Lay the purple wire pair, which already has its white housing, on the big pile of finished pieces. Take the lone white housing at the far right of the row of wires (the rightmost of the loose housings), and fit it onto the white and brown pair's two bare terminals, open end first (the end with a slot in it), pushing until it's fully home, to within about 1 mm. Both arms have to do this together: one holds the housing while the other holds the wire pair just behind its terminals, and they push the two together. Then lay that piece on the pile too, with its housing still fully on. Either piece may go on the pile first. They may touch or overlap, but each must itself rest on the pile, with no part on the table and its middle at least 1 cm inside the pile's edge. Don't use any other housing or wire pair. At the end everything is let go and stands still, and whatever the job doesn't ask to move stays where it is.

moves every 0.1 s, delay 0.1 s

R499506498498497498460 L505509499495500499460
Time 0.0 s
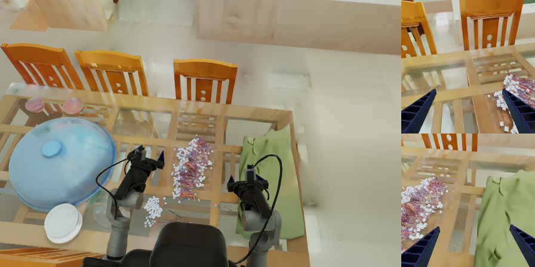C560 R555757343493558581600499509104e558753238 L450759376523528593597503476103e428754247

R498512496495495495460 L510519497490500498460
R499517495493492493460e531493504 L515524495485499497460e496498514
R497518495492490492460e539490506 L518528493482499496460e492496518
R499519495492490491464 L522526492483500497462
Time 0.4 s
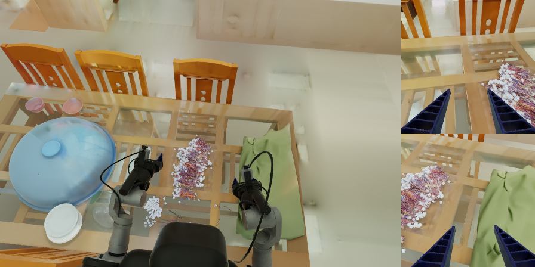C560 R554762341490564576598493518050e564752238 L455767373523543587597495477051e428753251

R497518496492489492480 L524525490482499497477
R498518496492489493494 L525522487482498497492e502495522
R499517495492489493500e521490511 L525521485482498497500e496493523
R500509497496494496500e518491506 L513512491490500500500
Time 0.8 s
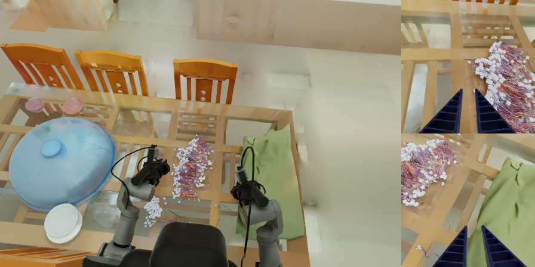C560 R553770339486574565593486535023e573748242 L464778368523564573597485483021e430752259

R500508497496494496500 L515510489490499500500
R497512495494490495500 L519516481484497499500e500494518
R499509497496493496500 L517510488490499498500e491493515
R499508496496493496500 L512509487491499500500
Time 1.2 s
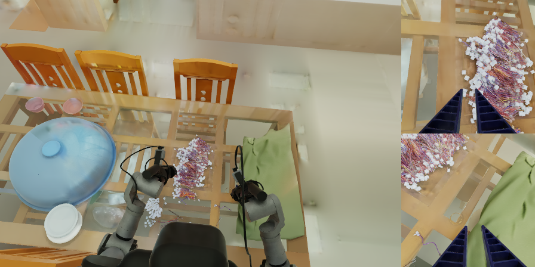C560 R552774337484580558587484546023e579745245 L471784362522576561598481489021e431750266

R498511494494490495500e516488511 L517514477485497499500
R500508496495493496500e516488509 L516508483489499499500e498493514
R500507496496493497500 L515507483490499500500e493492515
R498509494495490497500 L516510476486497501500
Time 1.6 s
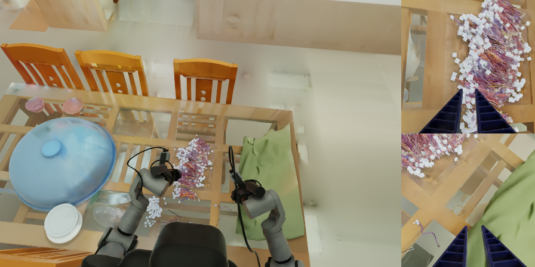C560 R551778335482584550580483557023e583742248 L476788354521585548598479495021e431748270

R500507495495492497500 L516507480489498500500
R500507496495493497500e512488509 L515506480490498500500e501494512
R499508494495491496500e514486510 L517507472486497500500e501492514
R500507495496492497500 L514505477489498501500
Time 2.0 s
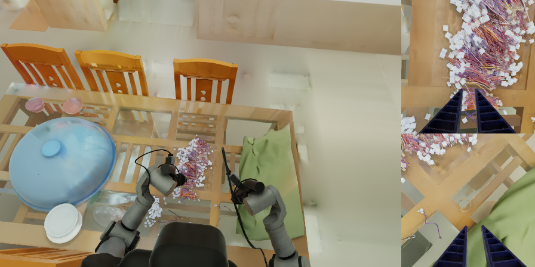C560 R551781333479589541572485568023e586739250 L482791344519593532598479504021e433745275

R499507495496492498500 L514505477489498501500
R500508493495491497500 L516506471487497501500e506494511
R500507493496491497500e510488508 L516504474489497501500e501492512
R500507494496491498500e511487508 L512504474489498502500
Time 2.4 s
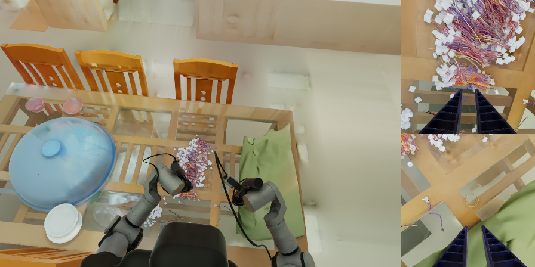C560 R550784330477592532562488578023e589736253 L488793333516597516598482511021e437743278

R500508493495491498500 L514504470487497502500
R500507493496492498500 L515503471488497502500
R500508492496492498500 L514504471489497502500e497490513
R500509491495491499500e507490506 L510506471489497503500
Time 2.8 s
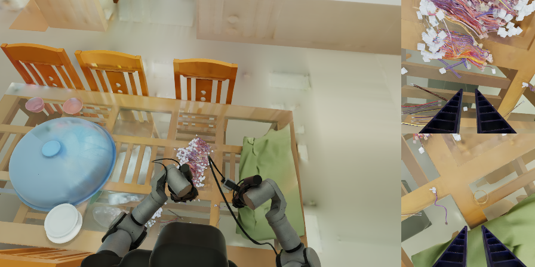C560 R549787327476594524551492586023e592732255 L494795320513599499597487519021e440742281

R500508491496492499500e508489506 L509506473490498503500
R502505495498495498500 L507504482493499502500
R499505494498496499500 L503505486495499502500
R500505494498495500500 L501506484494498502500e494495506
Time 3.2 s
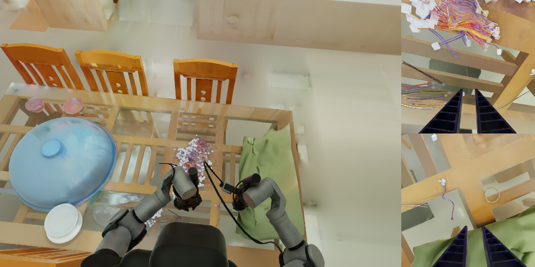C560 R549790324475595516542496591023e593730257 L497797311510599487597493524021e440739284

R500505493498496500500 L501506485494499501500e493494507
R501504495498497499500e505493502 L498505491496499502500
R501504495498497499500e506492503 L499504491497499501500
R501503498 L501502492497500501500e494494506
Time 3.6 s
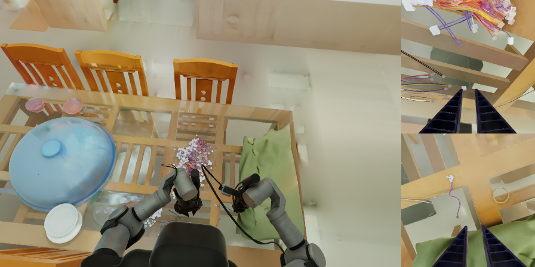C560 R548792321474596512536498593023e594729257 L497799305508598480597497526021e439738286

R500502497499498500500 L501503492497499501500e493491509
R500502497 L498503497
R501502497499498500500 L499503495498500501500
R501503497 L500502494
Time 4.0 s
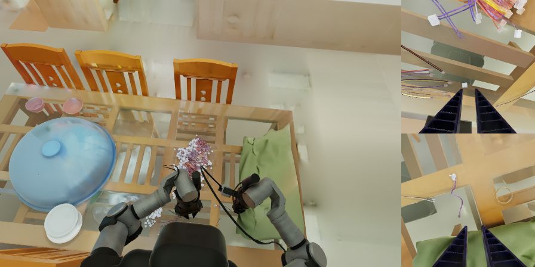C560 R548793320474596510534499594023e595728258 L497800303508597477596499527021e437736288

R501502498 L500502495498500500500e493490509
R501501499e503495502 L500501496e493490510
Re503495502 L497501502
hold
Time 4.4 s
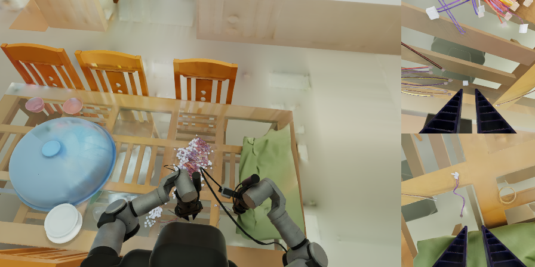C560 R548794319473596509533500594023e595727257 L497800301508597475596499527021e436734290

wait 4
L499502498
L498504496500499500500
L498504495
L498505496e492491507
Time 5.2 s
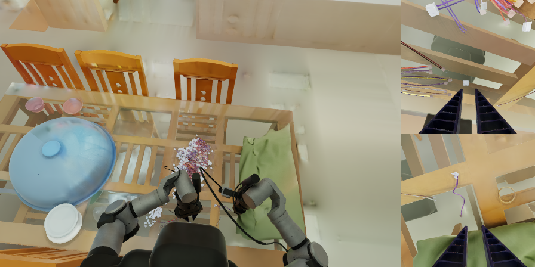C560 R548794319474596509533500594023e596727258 L497801300508597475596499528021e435734290

L499506496500499501500e491489509
L497505499
L499506498
L499507499
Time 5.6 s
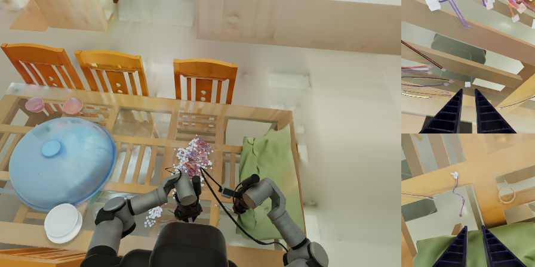C560 R548793319474596509533500594023e596727258 L497803299507597475596500529021e433732292

L498507498e495495503
L499505499e495493505
L498503502
L499502500
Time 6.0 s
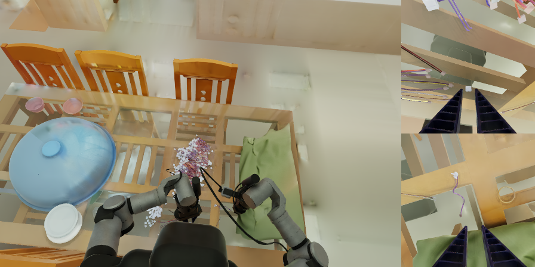C560 R548793319474596509533500594023e596727258 L497805298507597475596500529021e432731292

L499503500
L500503500
L499503500
L500503499e497497503
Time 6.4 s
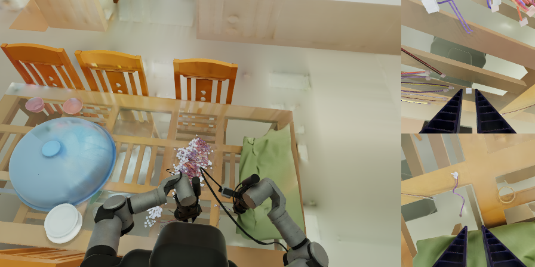C560 R548793319474596509533500594023e596727258 L497806299507597475596500529021e432730293

L500504499e497496503
L500500500
hold
L500500500
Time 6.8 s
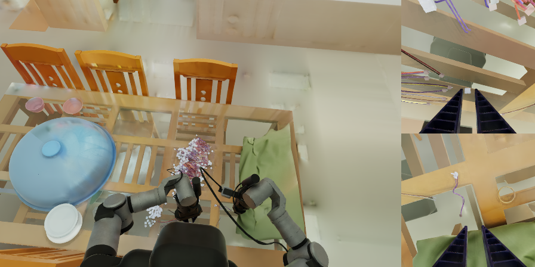C560 R548793319474596509533500594023e596727258 L497806298507597475596500529020e432729294

hold
L499499499
L498499498
L498500498
L498502498
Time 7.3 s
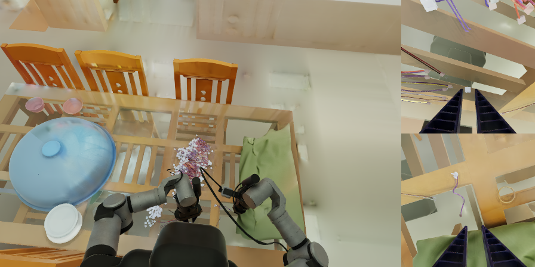C560 R548793319474596509533500594023e596727258 L497806298507597475596500529020e432729294

L499502499
hold
L499501500500500500480
L499501500500501500480
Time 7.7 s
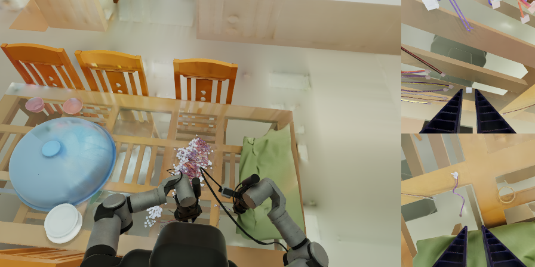C560 R548793319474596509533500594023e596727258 L497806298507597475596500529014e432729294

L500501500500501500492
L499501500500500500493
L499500500500500500493
L500500500500500500493
L500494500
L500488500
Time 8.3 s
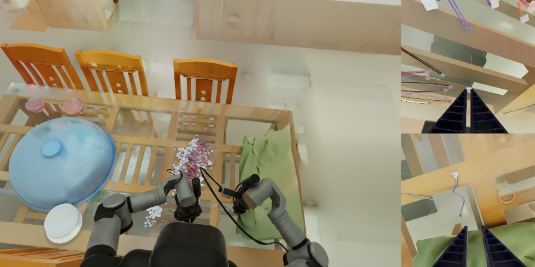C560 R548793319474596509533500594023e596727258 L496806298507597475596500528008e432729294

L501476500
L501468501
L499476503501495499493e490485509
L497488504502490500493e486488505
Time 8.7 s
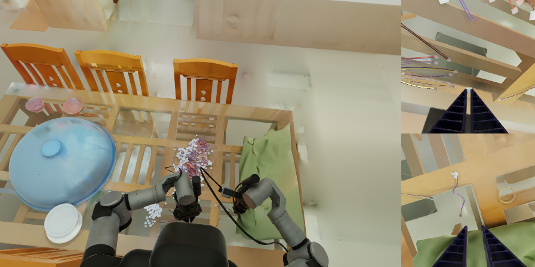C560 R548793319474596509533500594023e596727258 L496797298507596475595501530008e430726295

Re503495502 L492492504502486501493
Re503495502 L493490504502484501493
R486499498 L491490505501484501493
R470498497 L491490504501486500493
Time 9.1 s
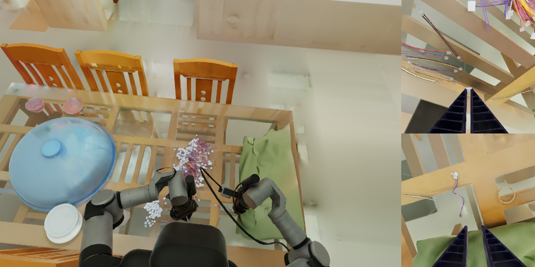C560 R548793319474596509534500594023e596726259 L493793300511597479586501550008e423724296

R468497497 L492492504501489500493
R473508497500498500500 L493491504501488500493e484492499
R473519497 L491489505501485500493e481491498
R479516497 L492492504501490500493
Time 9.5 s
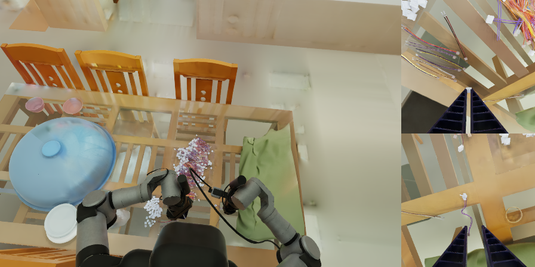C560 R536795319474596510532499595023e591729262 L489790302514598483574501567008e417722295

R492506499 L493491503501489499493
R499502500 L490489505500484499493
L488488507500482499493
L488488506500482499493
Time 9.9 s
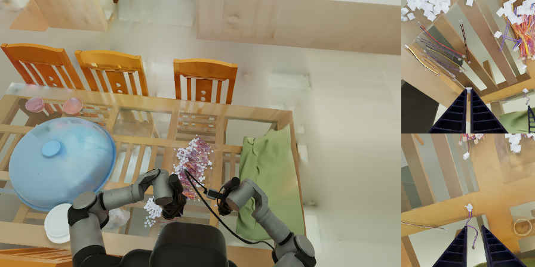C560 R533798318474596509532500595023e588731263 L485786304517598487559501581008e410720293

L488489505500482498493
L488489506500482498493
L493493503500490499493
L494494503500492499493
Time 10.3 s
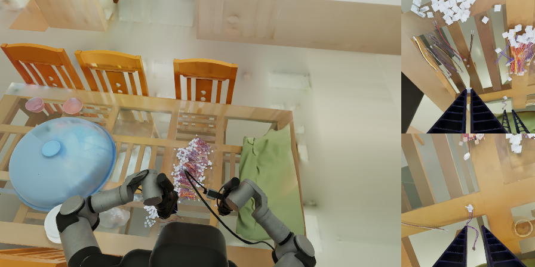C560 R532798318474596509532500595023e588731263 L480782307522597491536500593008e402719289

L493493503500489499493
L492493504500489499493
Re502496503 L496495502500494499493
Re502496503 L496496502500495499493
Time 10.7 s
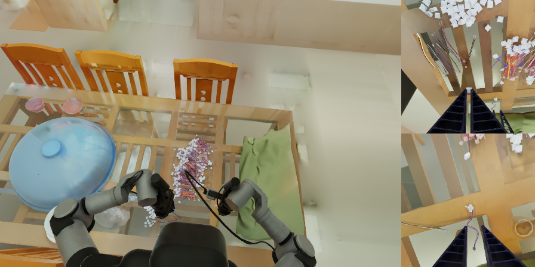C560 R532798318474596509532500595023e588731263 L477780308523597494523500597008e399718287

L497496502500494499493
L496496502500494499493
L496496502500494499493
L495496502500494499493
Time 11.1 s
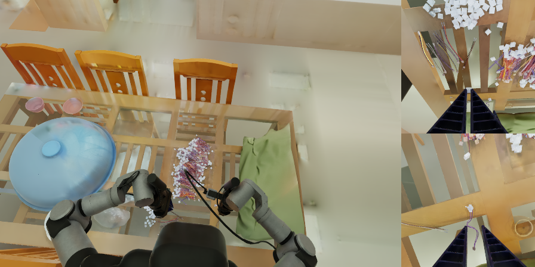C560 R532798318474596509532500595023e588730263 L476779309525597496515500599008e397717286

L496496502500495499493
L498498501500497499493
hold
hold
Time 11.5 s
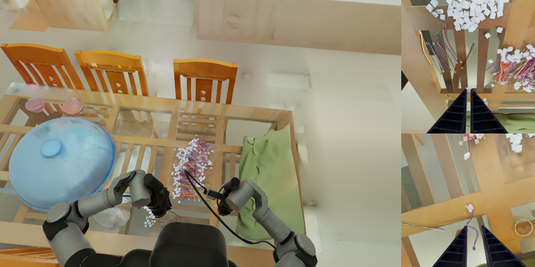C560 R532798318474596509532500595023e588730263 L474778310526597497509500600008e395717284

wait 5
R496507499
R493515497500502500500
R493517496
R495515497
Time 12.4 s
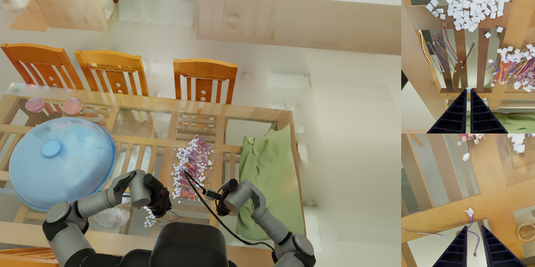C560 R531801318474596510534499594023e587732263 L474778310526596498509500600008e395717284

R497510500
R497508499
R498505499
R498503498
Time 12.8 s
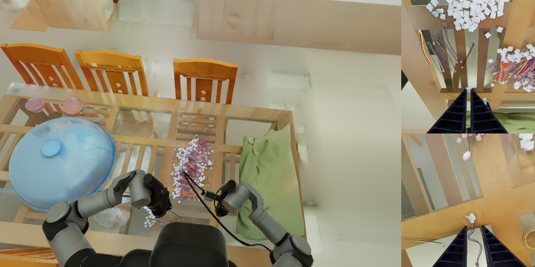C560 R530805318474596510534500594023e586733263 L474778310526596498509500600008e395717284

R499502499500499500477
R499501499500499500477
R499501499499500500491
hold
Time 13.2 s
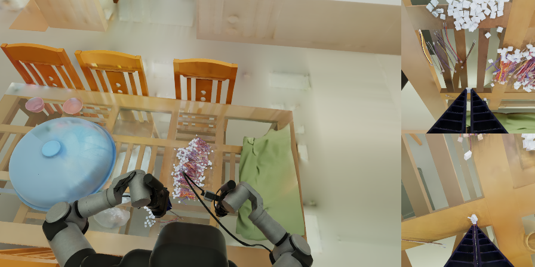C560 R530806318474596510533500594004e586733263 L474778310526596498509500600008e395717284

hold
hold
R500494499
R500488499
R500476502
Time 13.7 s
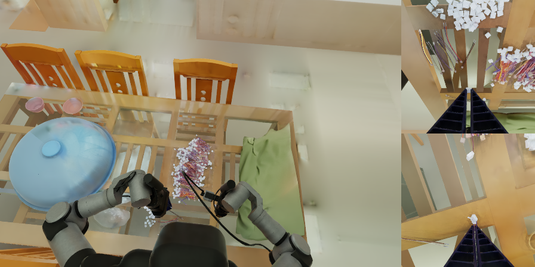C560 R529805317474596508534501594004e586733263 L474778310526596498509500600008e395717284

R501468502
R500479503
R500493503
hold
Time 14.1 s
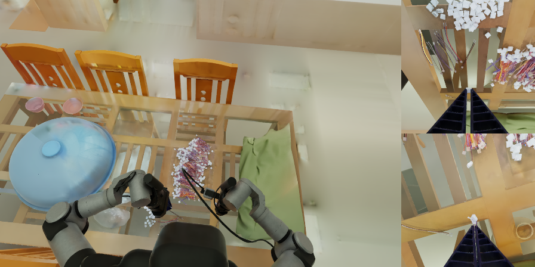C560 R529796318474596509533500594004e587731265 L474778310526596498509500600008e395717284

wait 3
R500496503500505500497
R498493506500511500497
R493491512500515500497
R490491516499517500497
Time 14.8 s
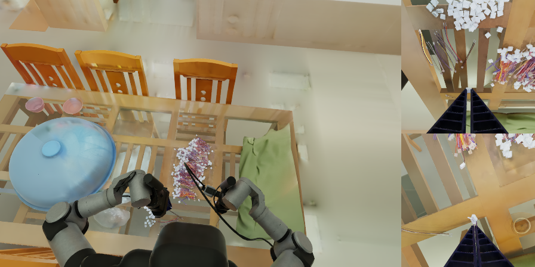C560 R529794320476596511544501590004e586731266 L474778310526596498509500600008e395717284

R488493521499518500497
R487494523500518500497e485495518
R487495523500518501497e485493518
R487496524500518501497
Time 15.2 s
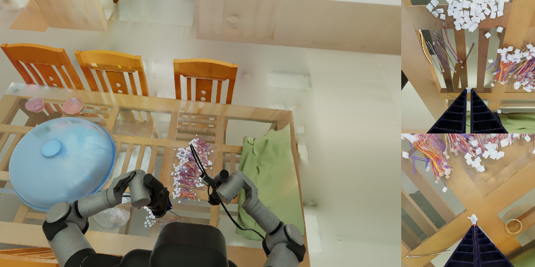C560 R525792328479596516567502574004e579730272 L474778310526596498509500600008e395717284

R487497523499519501497
R487497523500519501497
R488498524500519501497
R487498523500518502497
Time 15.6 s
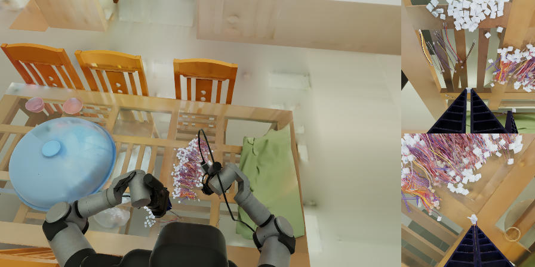C560 R520791338483596521585503552004e571729278 L474778310526596498509500600008e395717284

R487498524501518502497e482493513
R486499524501518503497e482492512
R487500523501518502497
R487500523501519502497
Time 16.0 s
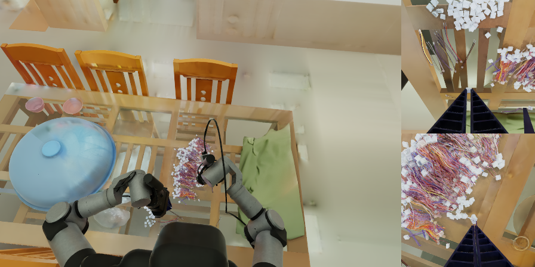C560 R515790348487596526596506526004e563727283 L474778310526596498509500600008e395717284

R487500523501519503497
R487501523501518504497
R487502523501518504497
R488503523502518503497
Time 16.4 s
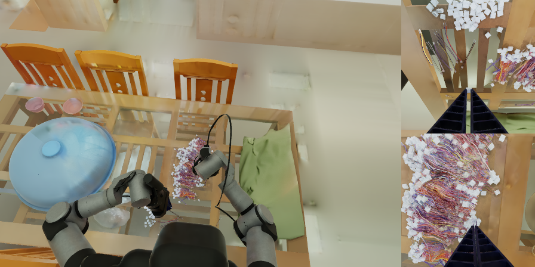C560 R510791358491595531599510498004e553725287 L474778310526596498509500600008e395717284

R488505523502518503497e479485510
R488507522501518504497e478482510
R493509516501510502497
R495511509
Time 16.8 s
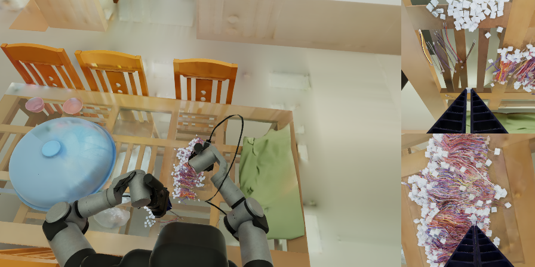C560 R506793367494593535595516474004e544719291 L474778310526596498509500600008e395717284

R499513504
R499513501
R500511500
R499507499
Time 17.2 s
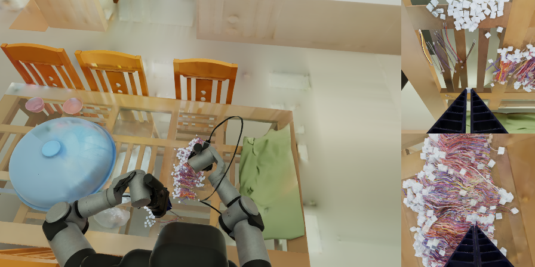C560 R505798369494593535595516473004e540718291 L474778310526596498509500600008e395717284

R499503500
R498503500e501494503
R499501500500500500515e503493504
R504497503501499498515
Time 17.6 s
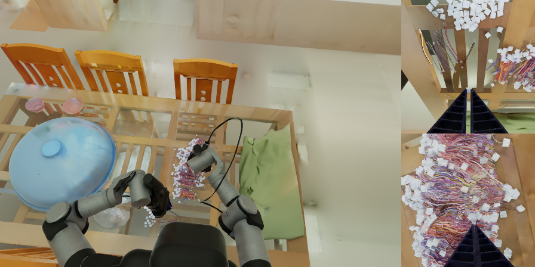C560 R504800368493594535595517472005e540717292 L474778310526596498509500600008e395717284

R502492500501500499511
R500486499
R501475496
R501464494
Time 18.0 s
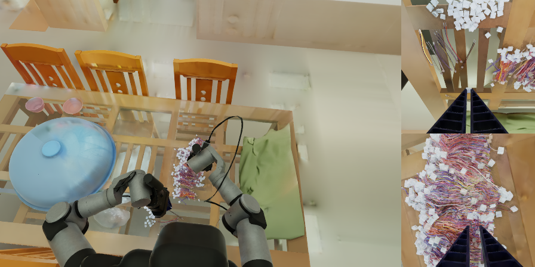C560 R505795368495593535595516472017e543716292 L474778310526596498509500600008e395717284

R499476497
R498493499
hold
hold
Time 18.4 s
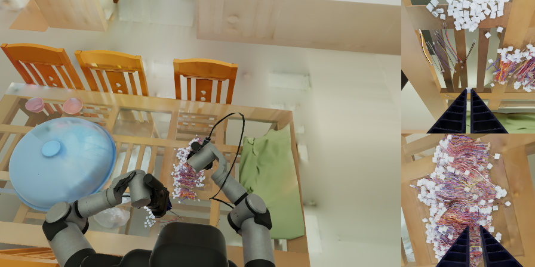C560 R505787367495593536595516473017e547715293 L474778310526596498509500600008e395717284

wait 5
R500500500500488496500
R500500500501477492500
R500499502503466487500
R500499502504456483500
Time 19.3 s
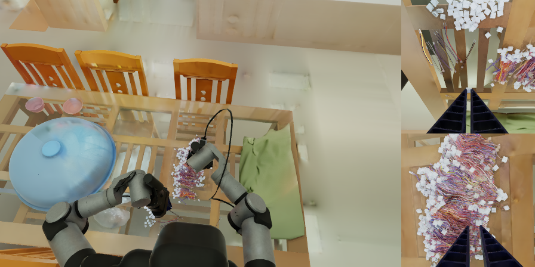C560 R505788366494594535600507498017e547714293 L474778310526596498509500600008e395717284

R500498502504454482500
R500498502504454483500
R499498502504454483500
R499498502504454483500
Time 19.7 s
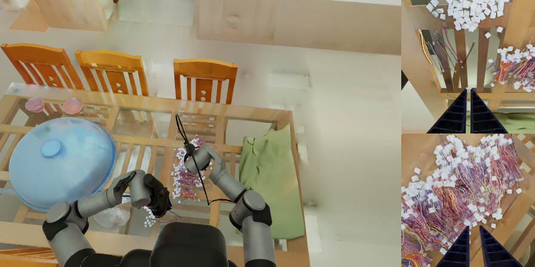C560 R506788366494594535576482562017e547712295 L474778310526596498509500600008e395717284

R498498501504458484500
R499499502504464486500
R502496494501475490500
R506493486500486494500
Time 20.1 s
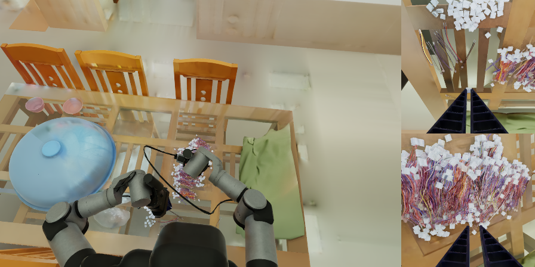C560 R506788366495594535524467591017e550710295 L474778310526596498509500600008e395717284

R509491477499486493500
R511493469498483492500
R505496480499489495500
R506497480499491496500
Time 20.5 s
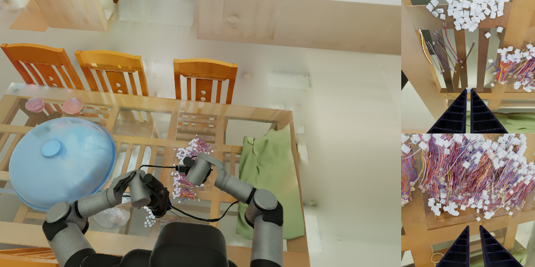C560 R509784357498595532502468595017e559709295 L474778310526596498509500600008e395717284

R510496472499487494500
R510497473498488494500
R508498472498488495500
R511498469498487495500
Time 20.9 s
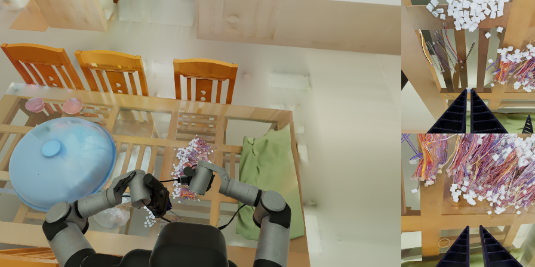C560 R513783347500595530485471594017e565708294 L474778310526596498509500600008e395717284

R510499472498488495500
R509500472498488495500
R511501469498486494500
R510502472498488495500
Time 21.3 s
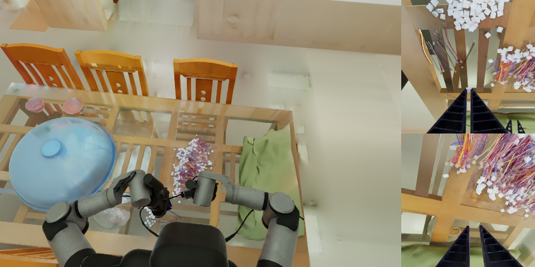C560 R517783334503596527466475591017e572707292 L474778310526596498509500600008e395717284

R510503472498488495500
R512505469497486495500
R510505473497488496500
R510507473498489495500
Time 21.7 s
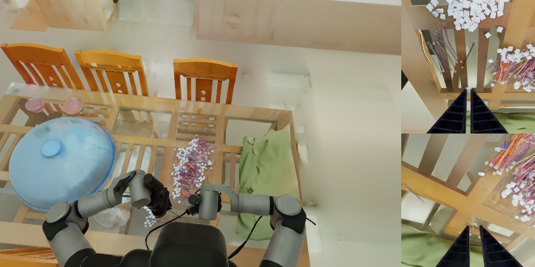C560 R522784322505597524448482584017e577706290 L474778310526596498509500600008e395717284

R512509470498487495500
R510509473497488496500
R510512476497488496500
R510515476497487495500
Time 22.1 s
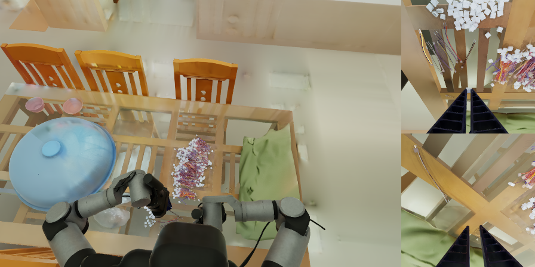C560 R526788311507597522434489574017e581706288 L474778310526596498509500600008e395717284

R510515477497489496500
R505508487499494498500e501496501
R503510493499495498500e499497502
R502511497499493498500
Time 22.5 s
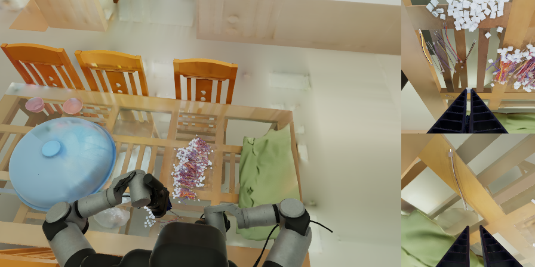C560 R529793304510598519424495565017e582707286 L474778310526596498509500600008e395717284

R502512497498494498500
R502511497498496499500
R501509498499497499500
R501507498499497499500
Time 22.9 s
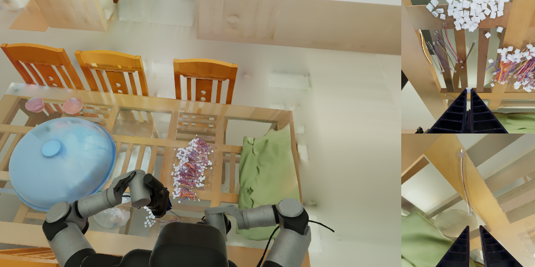C560 R531797302511598518420498559017e582708286 L474778310526596498509500600008e395717284

R500506498499497500500
R500506498500497500500
R501506498500497499500
R500505498e496496504
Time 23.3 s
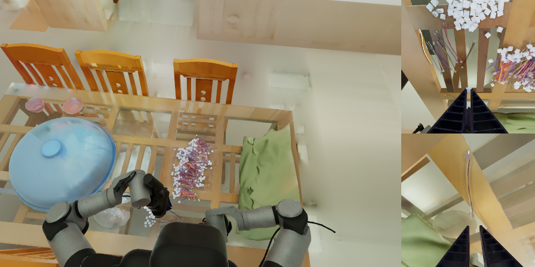C560 R531800302511598518417499556017e582708286 L474778310526596498509500600008e395717284

R499503499e496495504
hold
hold
R498500502
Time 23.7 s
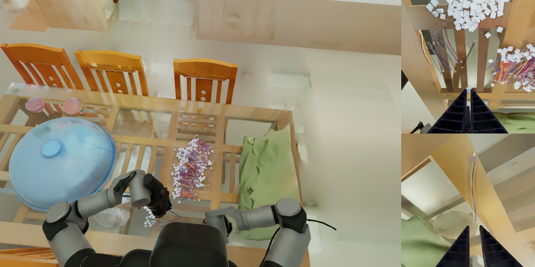C560 R532801301511598517417500555017e582707287 L474778310526596498509500600008e395717284

R498500502
hold
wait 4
R500502500
R500505499
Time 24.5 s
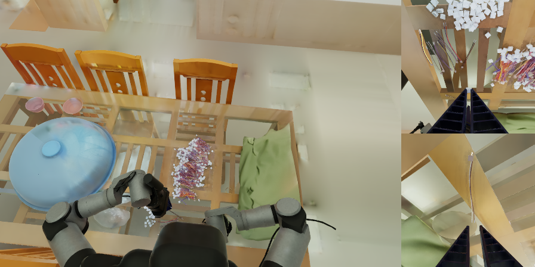C560 R531801301511598518417500555017e582707287 L474778310526596498509500600008e395717284

R500505499
R501506498
R501506499
R501505499499501500500e496499503
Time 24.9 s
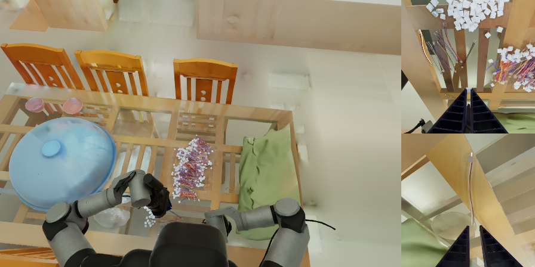C560 R531803301511598518416499555017e581708287 L474778310526596498509500600008e395717284

R500505499e496498503
R500505501
R500505500
R500504500
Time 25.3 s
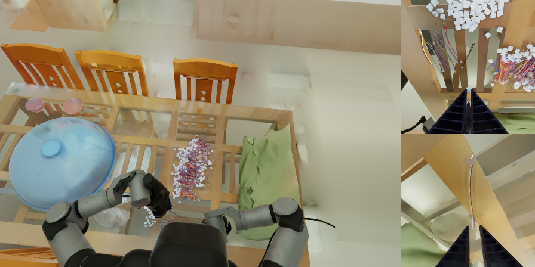C560 R531805301511598517417500555017e580708287 L474778310526596498509500600008e395717284

R501504499
R501504499
R501503498
R500503499
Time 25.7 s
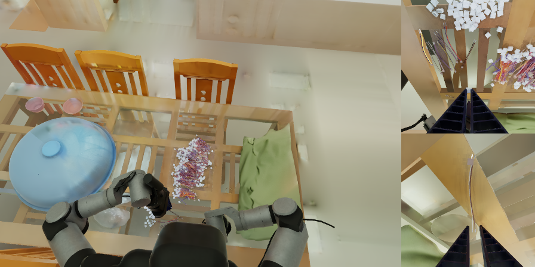C560 R531806302511598517417500556017e580709287 L474778310526596498509500600008e395717284

R500503499
R500504499
R500500500
hold
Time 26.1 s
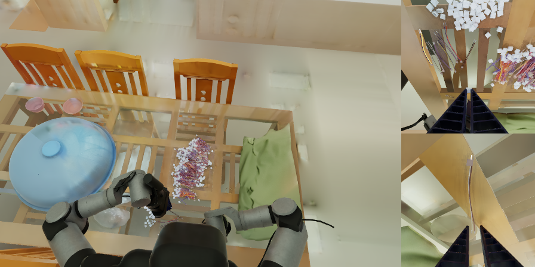C560 R531806302511598517417500555018e580709287 L474778310526596498509500600008e395717284

R500499500
hold
hold
hold
R500501500
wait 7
R500501500500500500482
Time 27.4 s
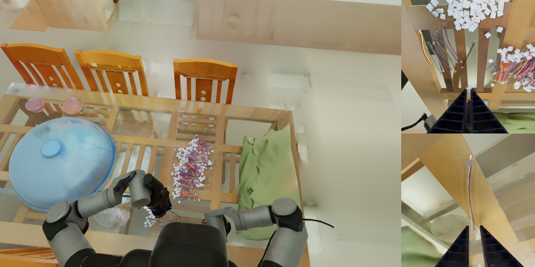C560 R531806302511598517417500556018e580709287 L474778310526596498509500600008e395717284

R500501500500500500482
R500500499500500500494
hold
hold
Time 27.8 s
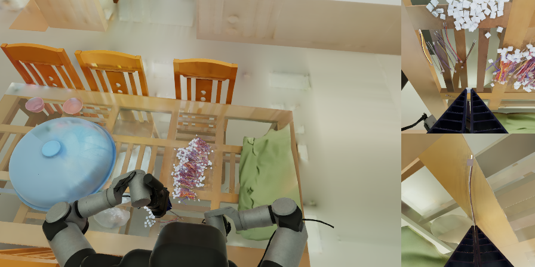C560 R531806302511598517417500556003e580709287 L474778310526596498509500600008e395717284

hold
R501493500
R501486500
R500475503
R499469502
R499480503503512503497
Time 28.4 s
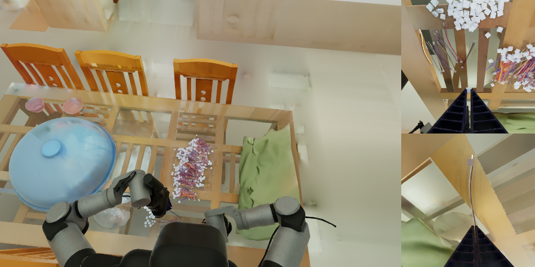C560 R531800301511598516417500556003e581706288 L474778310526596498509500600008e395717284

R499493503504524505497
R500499501504538507497
R499499501505548509497
R499500500505550509497
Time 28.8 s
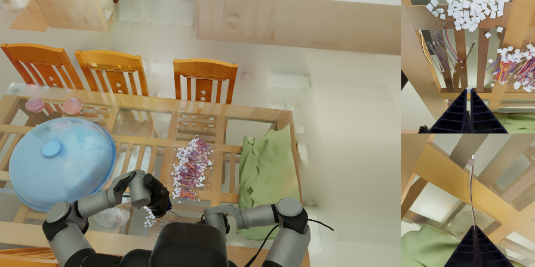C560 R531796302511598518450490586003e582708286 L474778310526596498509500600008e395717284

R499500500505551509497
R499500500505551510497
R499500501505551510497
R500500501505551509497
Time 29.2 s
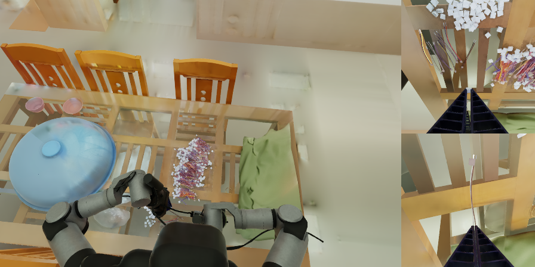C560 R531796301511598517527480594003e582716282 L474778310526596498509500600008e395717284

R499499501506550509497
R499499501506550509497e503507493
R500500500505551510497e505504494
R501499502505550510497
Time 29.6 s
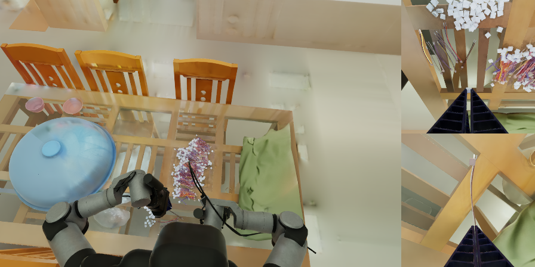C560 R531796301511598517587482545003e582722278 L474778310526596498509500600008e395717284

R501500502505551509497
R501499501506551509497
R499499500506550509497e505509488
R499500499504545509498e505504491
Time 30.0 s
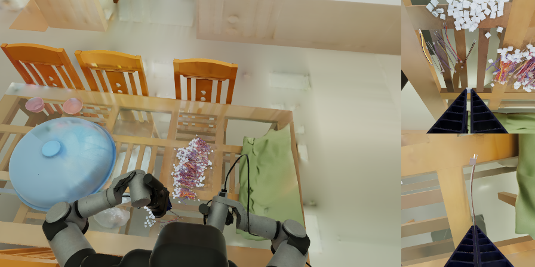C560 R531796302512598518595494469003e584727272 L474778310526596498509500600008e395717284

R500499501504539508497
R501495502502526506498
R498490502500514506498
R496484504499513508498e511485506
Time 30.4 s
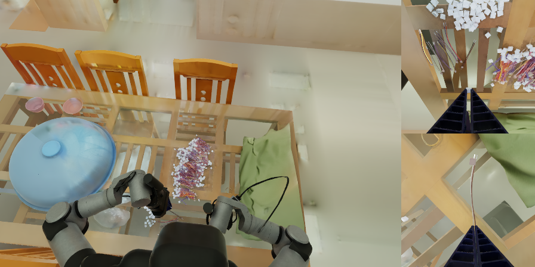C560 R531795302509598517569506428003e586729268 L474778310526596498509500600008e395717284

R497481504498516509498e513480508
R494477509498517508497
R490476508498517508498
R486477508497517508498
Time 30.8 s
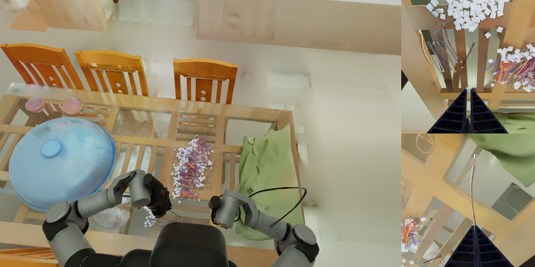C560 R529788303500599512548510413003e589724270 L474778310526596498509500600008e395717284

R483480506496517508498e501485512
R481483507497517508498e501483514 L507499500
R481485508497516507498 L514499499
R477489504495516507498 L521500499
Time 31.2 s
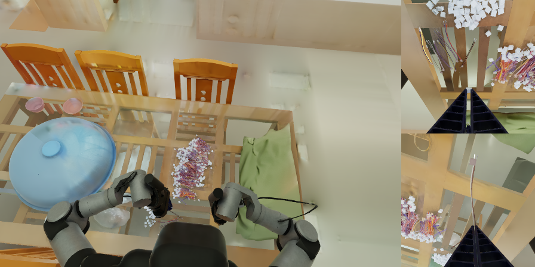C560 R521780305491599507523509403003e589721273 L476778310526596497508500600008e396717285

R475491505495517507498 L525500499
R477495503495515506498e493496508 L525500500
R481497503495512505498e496493508 L520500500
R486498503496510504498 L515500500
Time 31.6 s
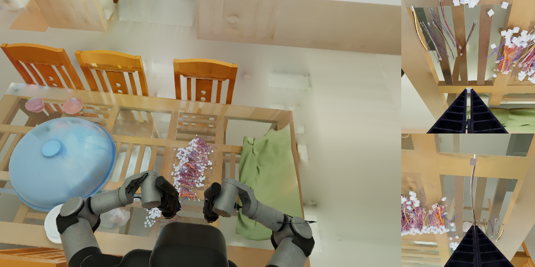C560 R511778306482598503499502400003e585722276 L486778309527596497509500600008e403720289

R491498502498506502498 L509500500
R492498501 L508500500
R492499501e498493507 L508500500
R492499502e499491508 L508500500
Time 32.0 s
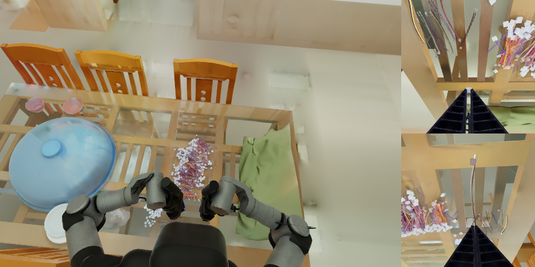C560 R507777306479598501491499400003e583721278 L490778308527596497509500600008e407721291

R495499502 L507500501
R495499502 L507500501
R494499501 L506500500
R494499502 L506500500
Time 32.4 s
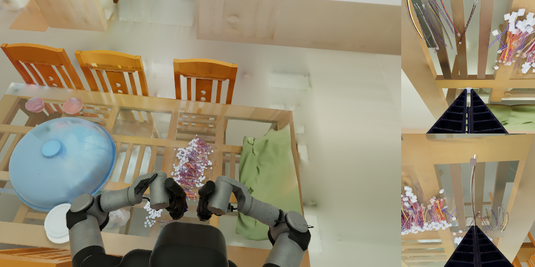C560 R505777307480598501492499400003e582720280 L493778308527596497509500600008e410722292

R495499501 L505500500
R498499501e501494504 L503500501
Re502494503
R501499502
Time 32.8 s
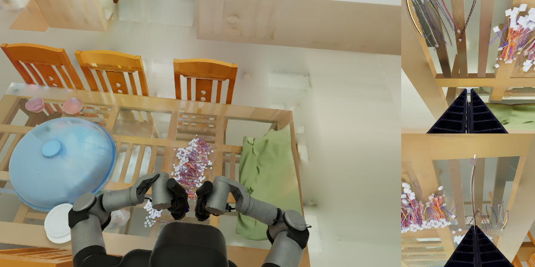C560 R503777306479598501492499400003e581719281 L494778308527596497509500600008e411722293

R500499502
R500499502
hold
hold
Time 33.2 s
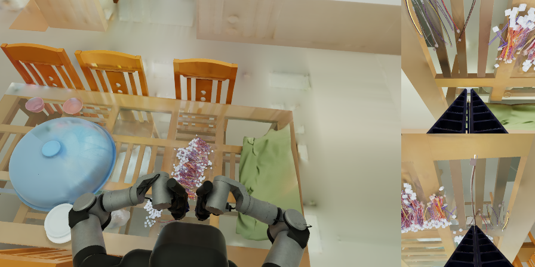C560 R503777307480598501492500400003e581719281 L495778308526596497509500600008e412722293

hold
R498500500
R495500500
R495500499
R496500500
R495500500
R496500500
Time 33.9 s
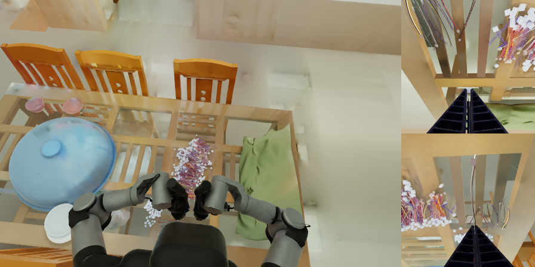C560 R501777307480598501492500400003e579719282 L495778308526596498509500600008e412722293

R497501500
R497501500e500495503 Le498495503
R496501500e500494504 Le498494503
R498500501
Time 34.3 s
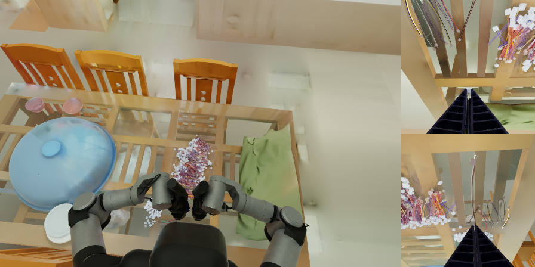C560 R500777307480598501492500400003e578718283 L495778308526596498509500600008e411721293

R497501500
R496501500
R496501500
R496500500 L502499499
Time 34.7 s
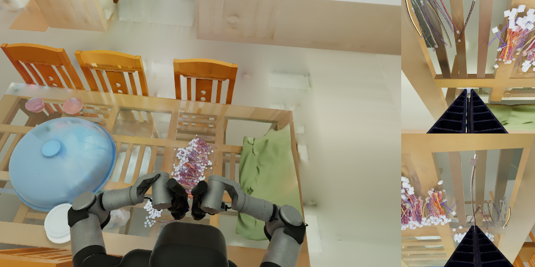C560 R499778307480598501491500400003e578717284 L494778308526597498509500600008e411721293

R496500500 L503499499
R497499500 L503500499
hold
hold
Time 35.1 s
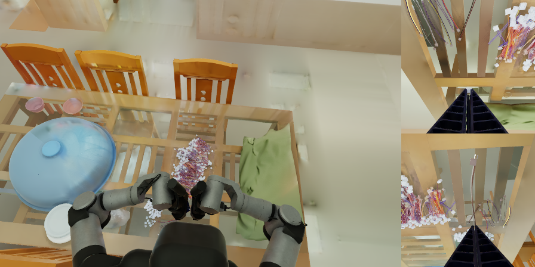C560 R498778307480598501492500400003e577717284 L495778308526596498509500600008e412721294

hold
hold
R499500500500500501523
R499500500500500501523
R500500500500500500516
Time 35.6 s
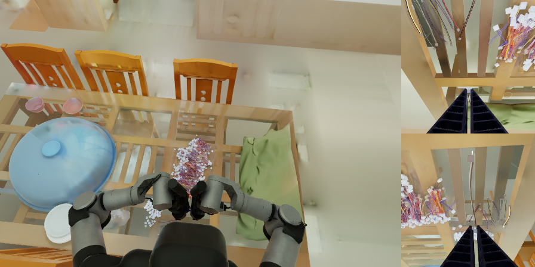C560 R498777307479598501492500400016e577717284 L495778308526596497509500600008e412721294

hold
hold
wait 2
R503494499
R504488499
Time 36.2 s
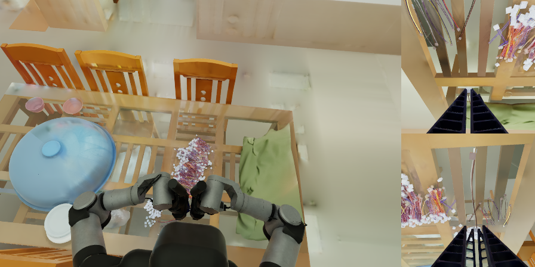C560 R498777307479598501492499400025e577717284 L495778308526596497509500600008e412721294

R512480501
R519474501
R525477500 L499500505500495501493
R527481497 L498501510500490502493
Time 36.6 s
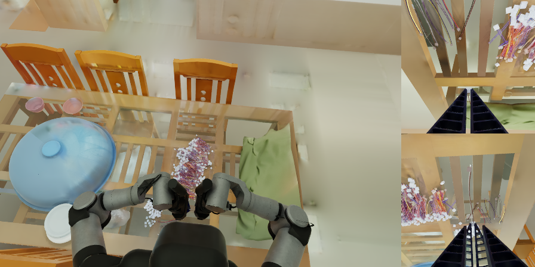C560 R504769306480598501492499400025e582713284 L495778308526596498507500600008e412721294

R529484495 L498502515500486502493
R528484495e528480488 L498503518500483501493
R516491498e518484493 L498504522500482501493
R504497501 L498505523500482501493
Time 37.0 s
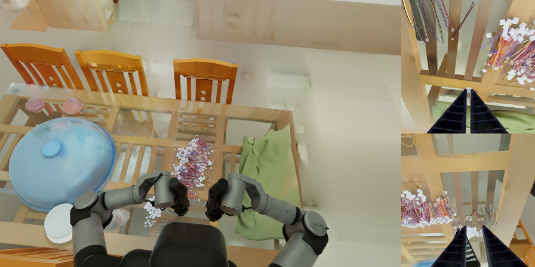C560 R515763304480598501491499400025e592707279 L494779315524597503485500599008e413721294

L499506523500482501493
L499506524500482501493
L499506524501482501493
L499506524501481500493
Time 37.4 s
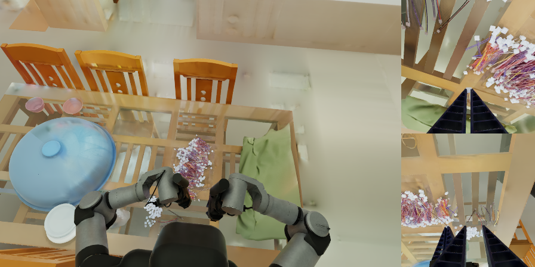C560 R515763304480598501492499400025e593706279 L494781325520597510459499591008e417722295

Re503493500 L500507522501482499493
Re503492501 L499507523501482499493
L499508522501482499493
L499509523501482499493
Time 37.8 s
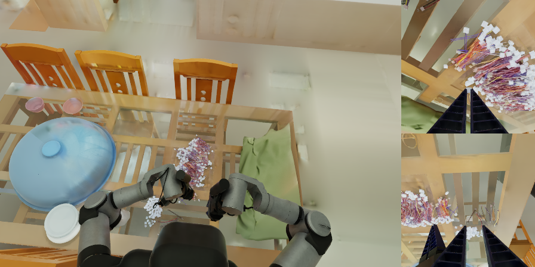C560 R515762304480598501492500400025e593704279 L494784335517597517435498576008e421724295

L500509522501482499493
L500509523501481499493
L501510522502482498493
L500511522502482498493
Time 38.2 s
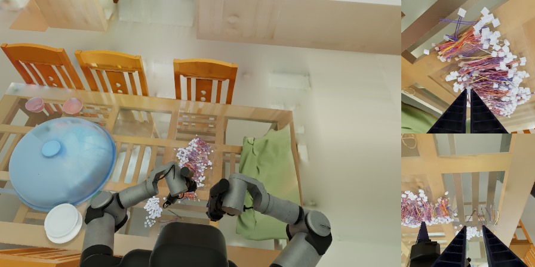C560 R515763304480598501492500400025e593704279 L494788344513596523417498555008e426726295

L499514519502482497493
L499515519502482497493
L499516511501490499493
L500514506
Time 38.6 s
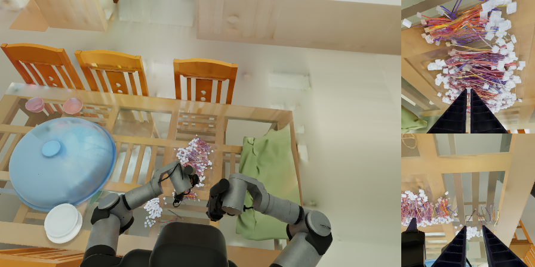C560 R515762304480598501492500400025e593704279 L494793353511595530406500533008e431729294

L499515502
L499516499e505508494
L500513498e504508494
L501509498
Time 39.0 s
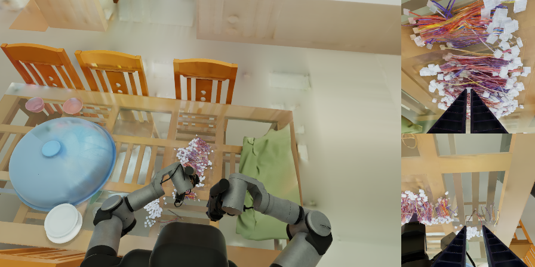C560 R515762304480598501492500400025e593704279 L494798354510595530405500532008e433730293

L500505500
L499504499
L500501499499500500514
L500500499499500500513
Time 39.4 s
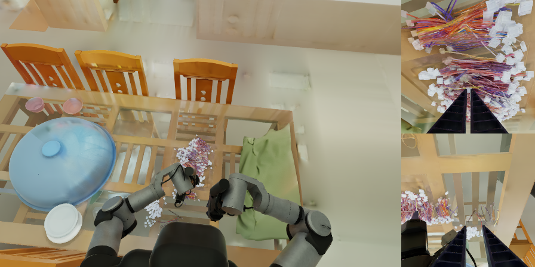C560 R515762304480598501492500400025e593704279 L494800354510595530405500532009e433731292

L500493499500500500510
L500487498
L500479497
L500477497
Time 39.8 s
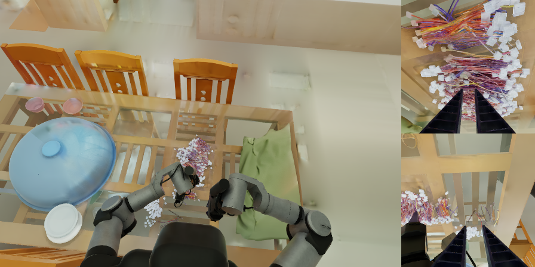C560 R515762304480598501492500400025e593704279 L494797353509595529405500532020e432731292

L501479498
L501483498
L500488499
L500491500
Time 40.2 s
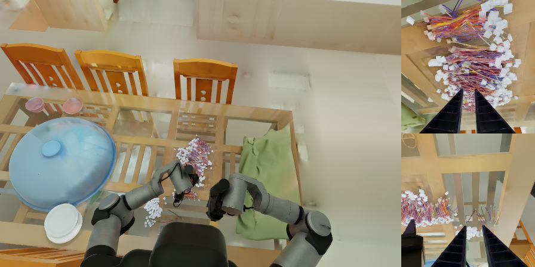C560 R515762304480598501492500400025e593704279 L494789352510595530405500532020e431729294

L500492500
L501492500
L501493500
L500493500
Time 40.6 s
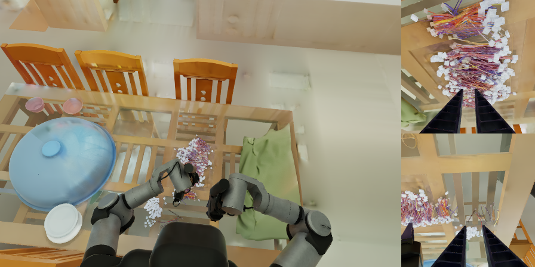C560 R515762304480598501492500400025e593704279 L494786352510595530405500532020e431728295

L500493500
L500493500
L501496500
hold
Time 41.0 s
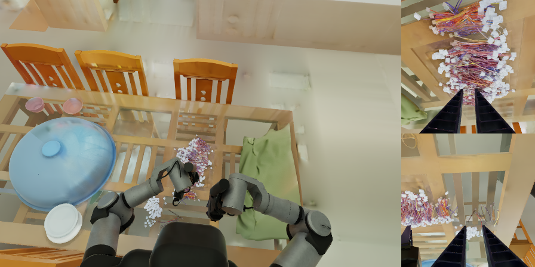C560 R515762304480598501492500400025e593704279 L493783352510595530405500532020e431727295

hold
hold
hold
hold
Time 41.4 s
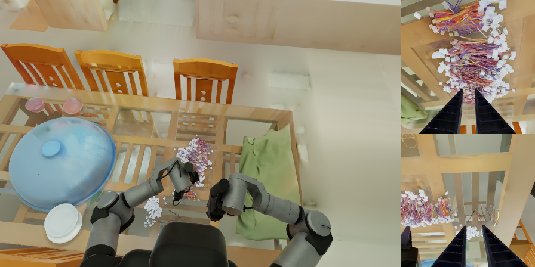C560 R515762304480598501492500400025e593704279 L494783352510595530405500532020e431727295

hold
hold
hold
hold
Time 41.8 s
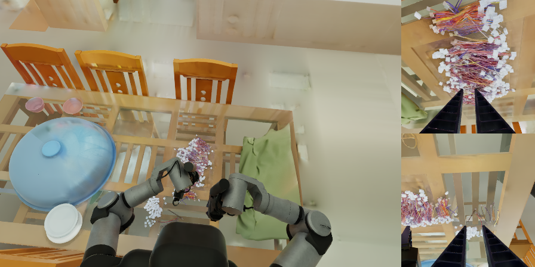C560 R515762304480598501492500400025e593704279 L494783352510595530405500532020e431727295

hold
hold
hold
hold
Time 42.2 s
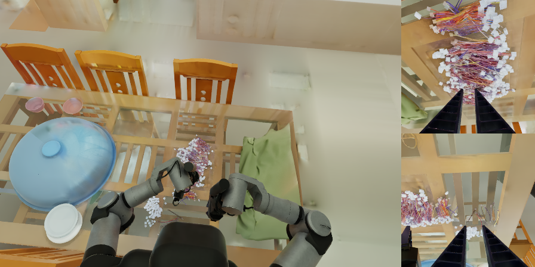C560 R515762304480598501492500400025e593704279 L494783352510595530405500532020e431727295

done
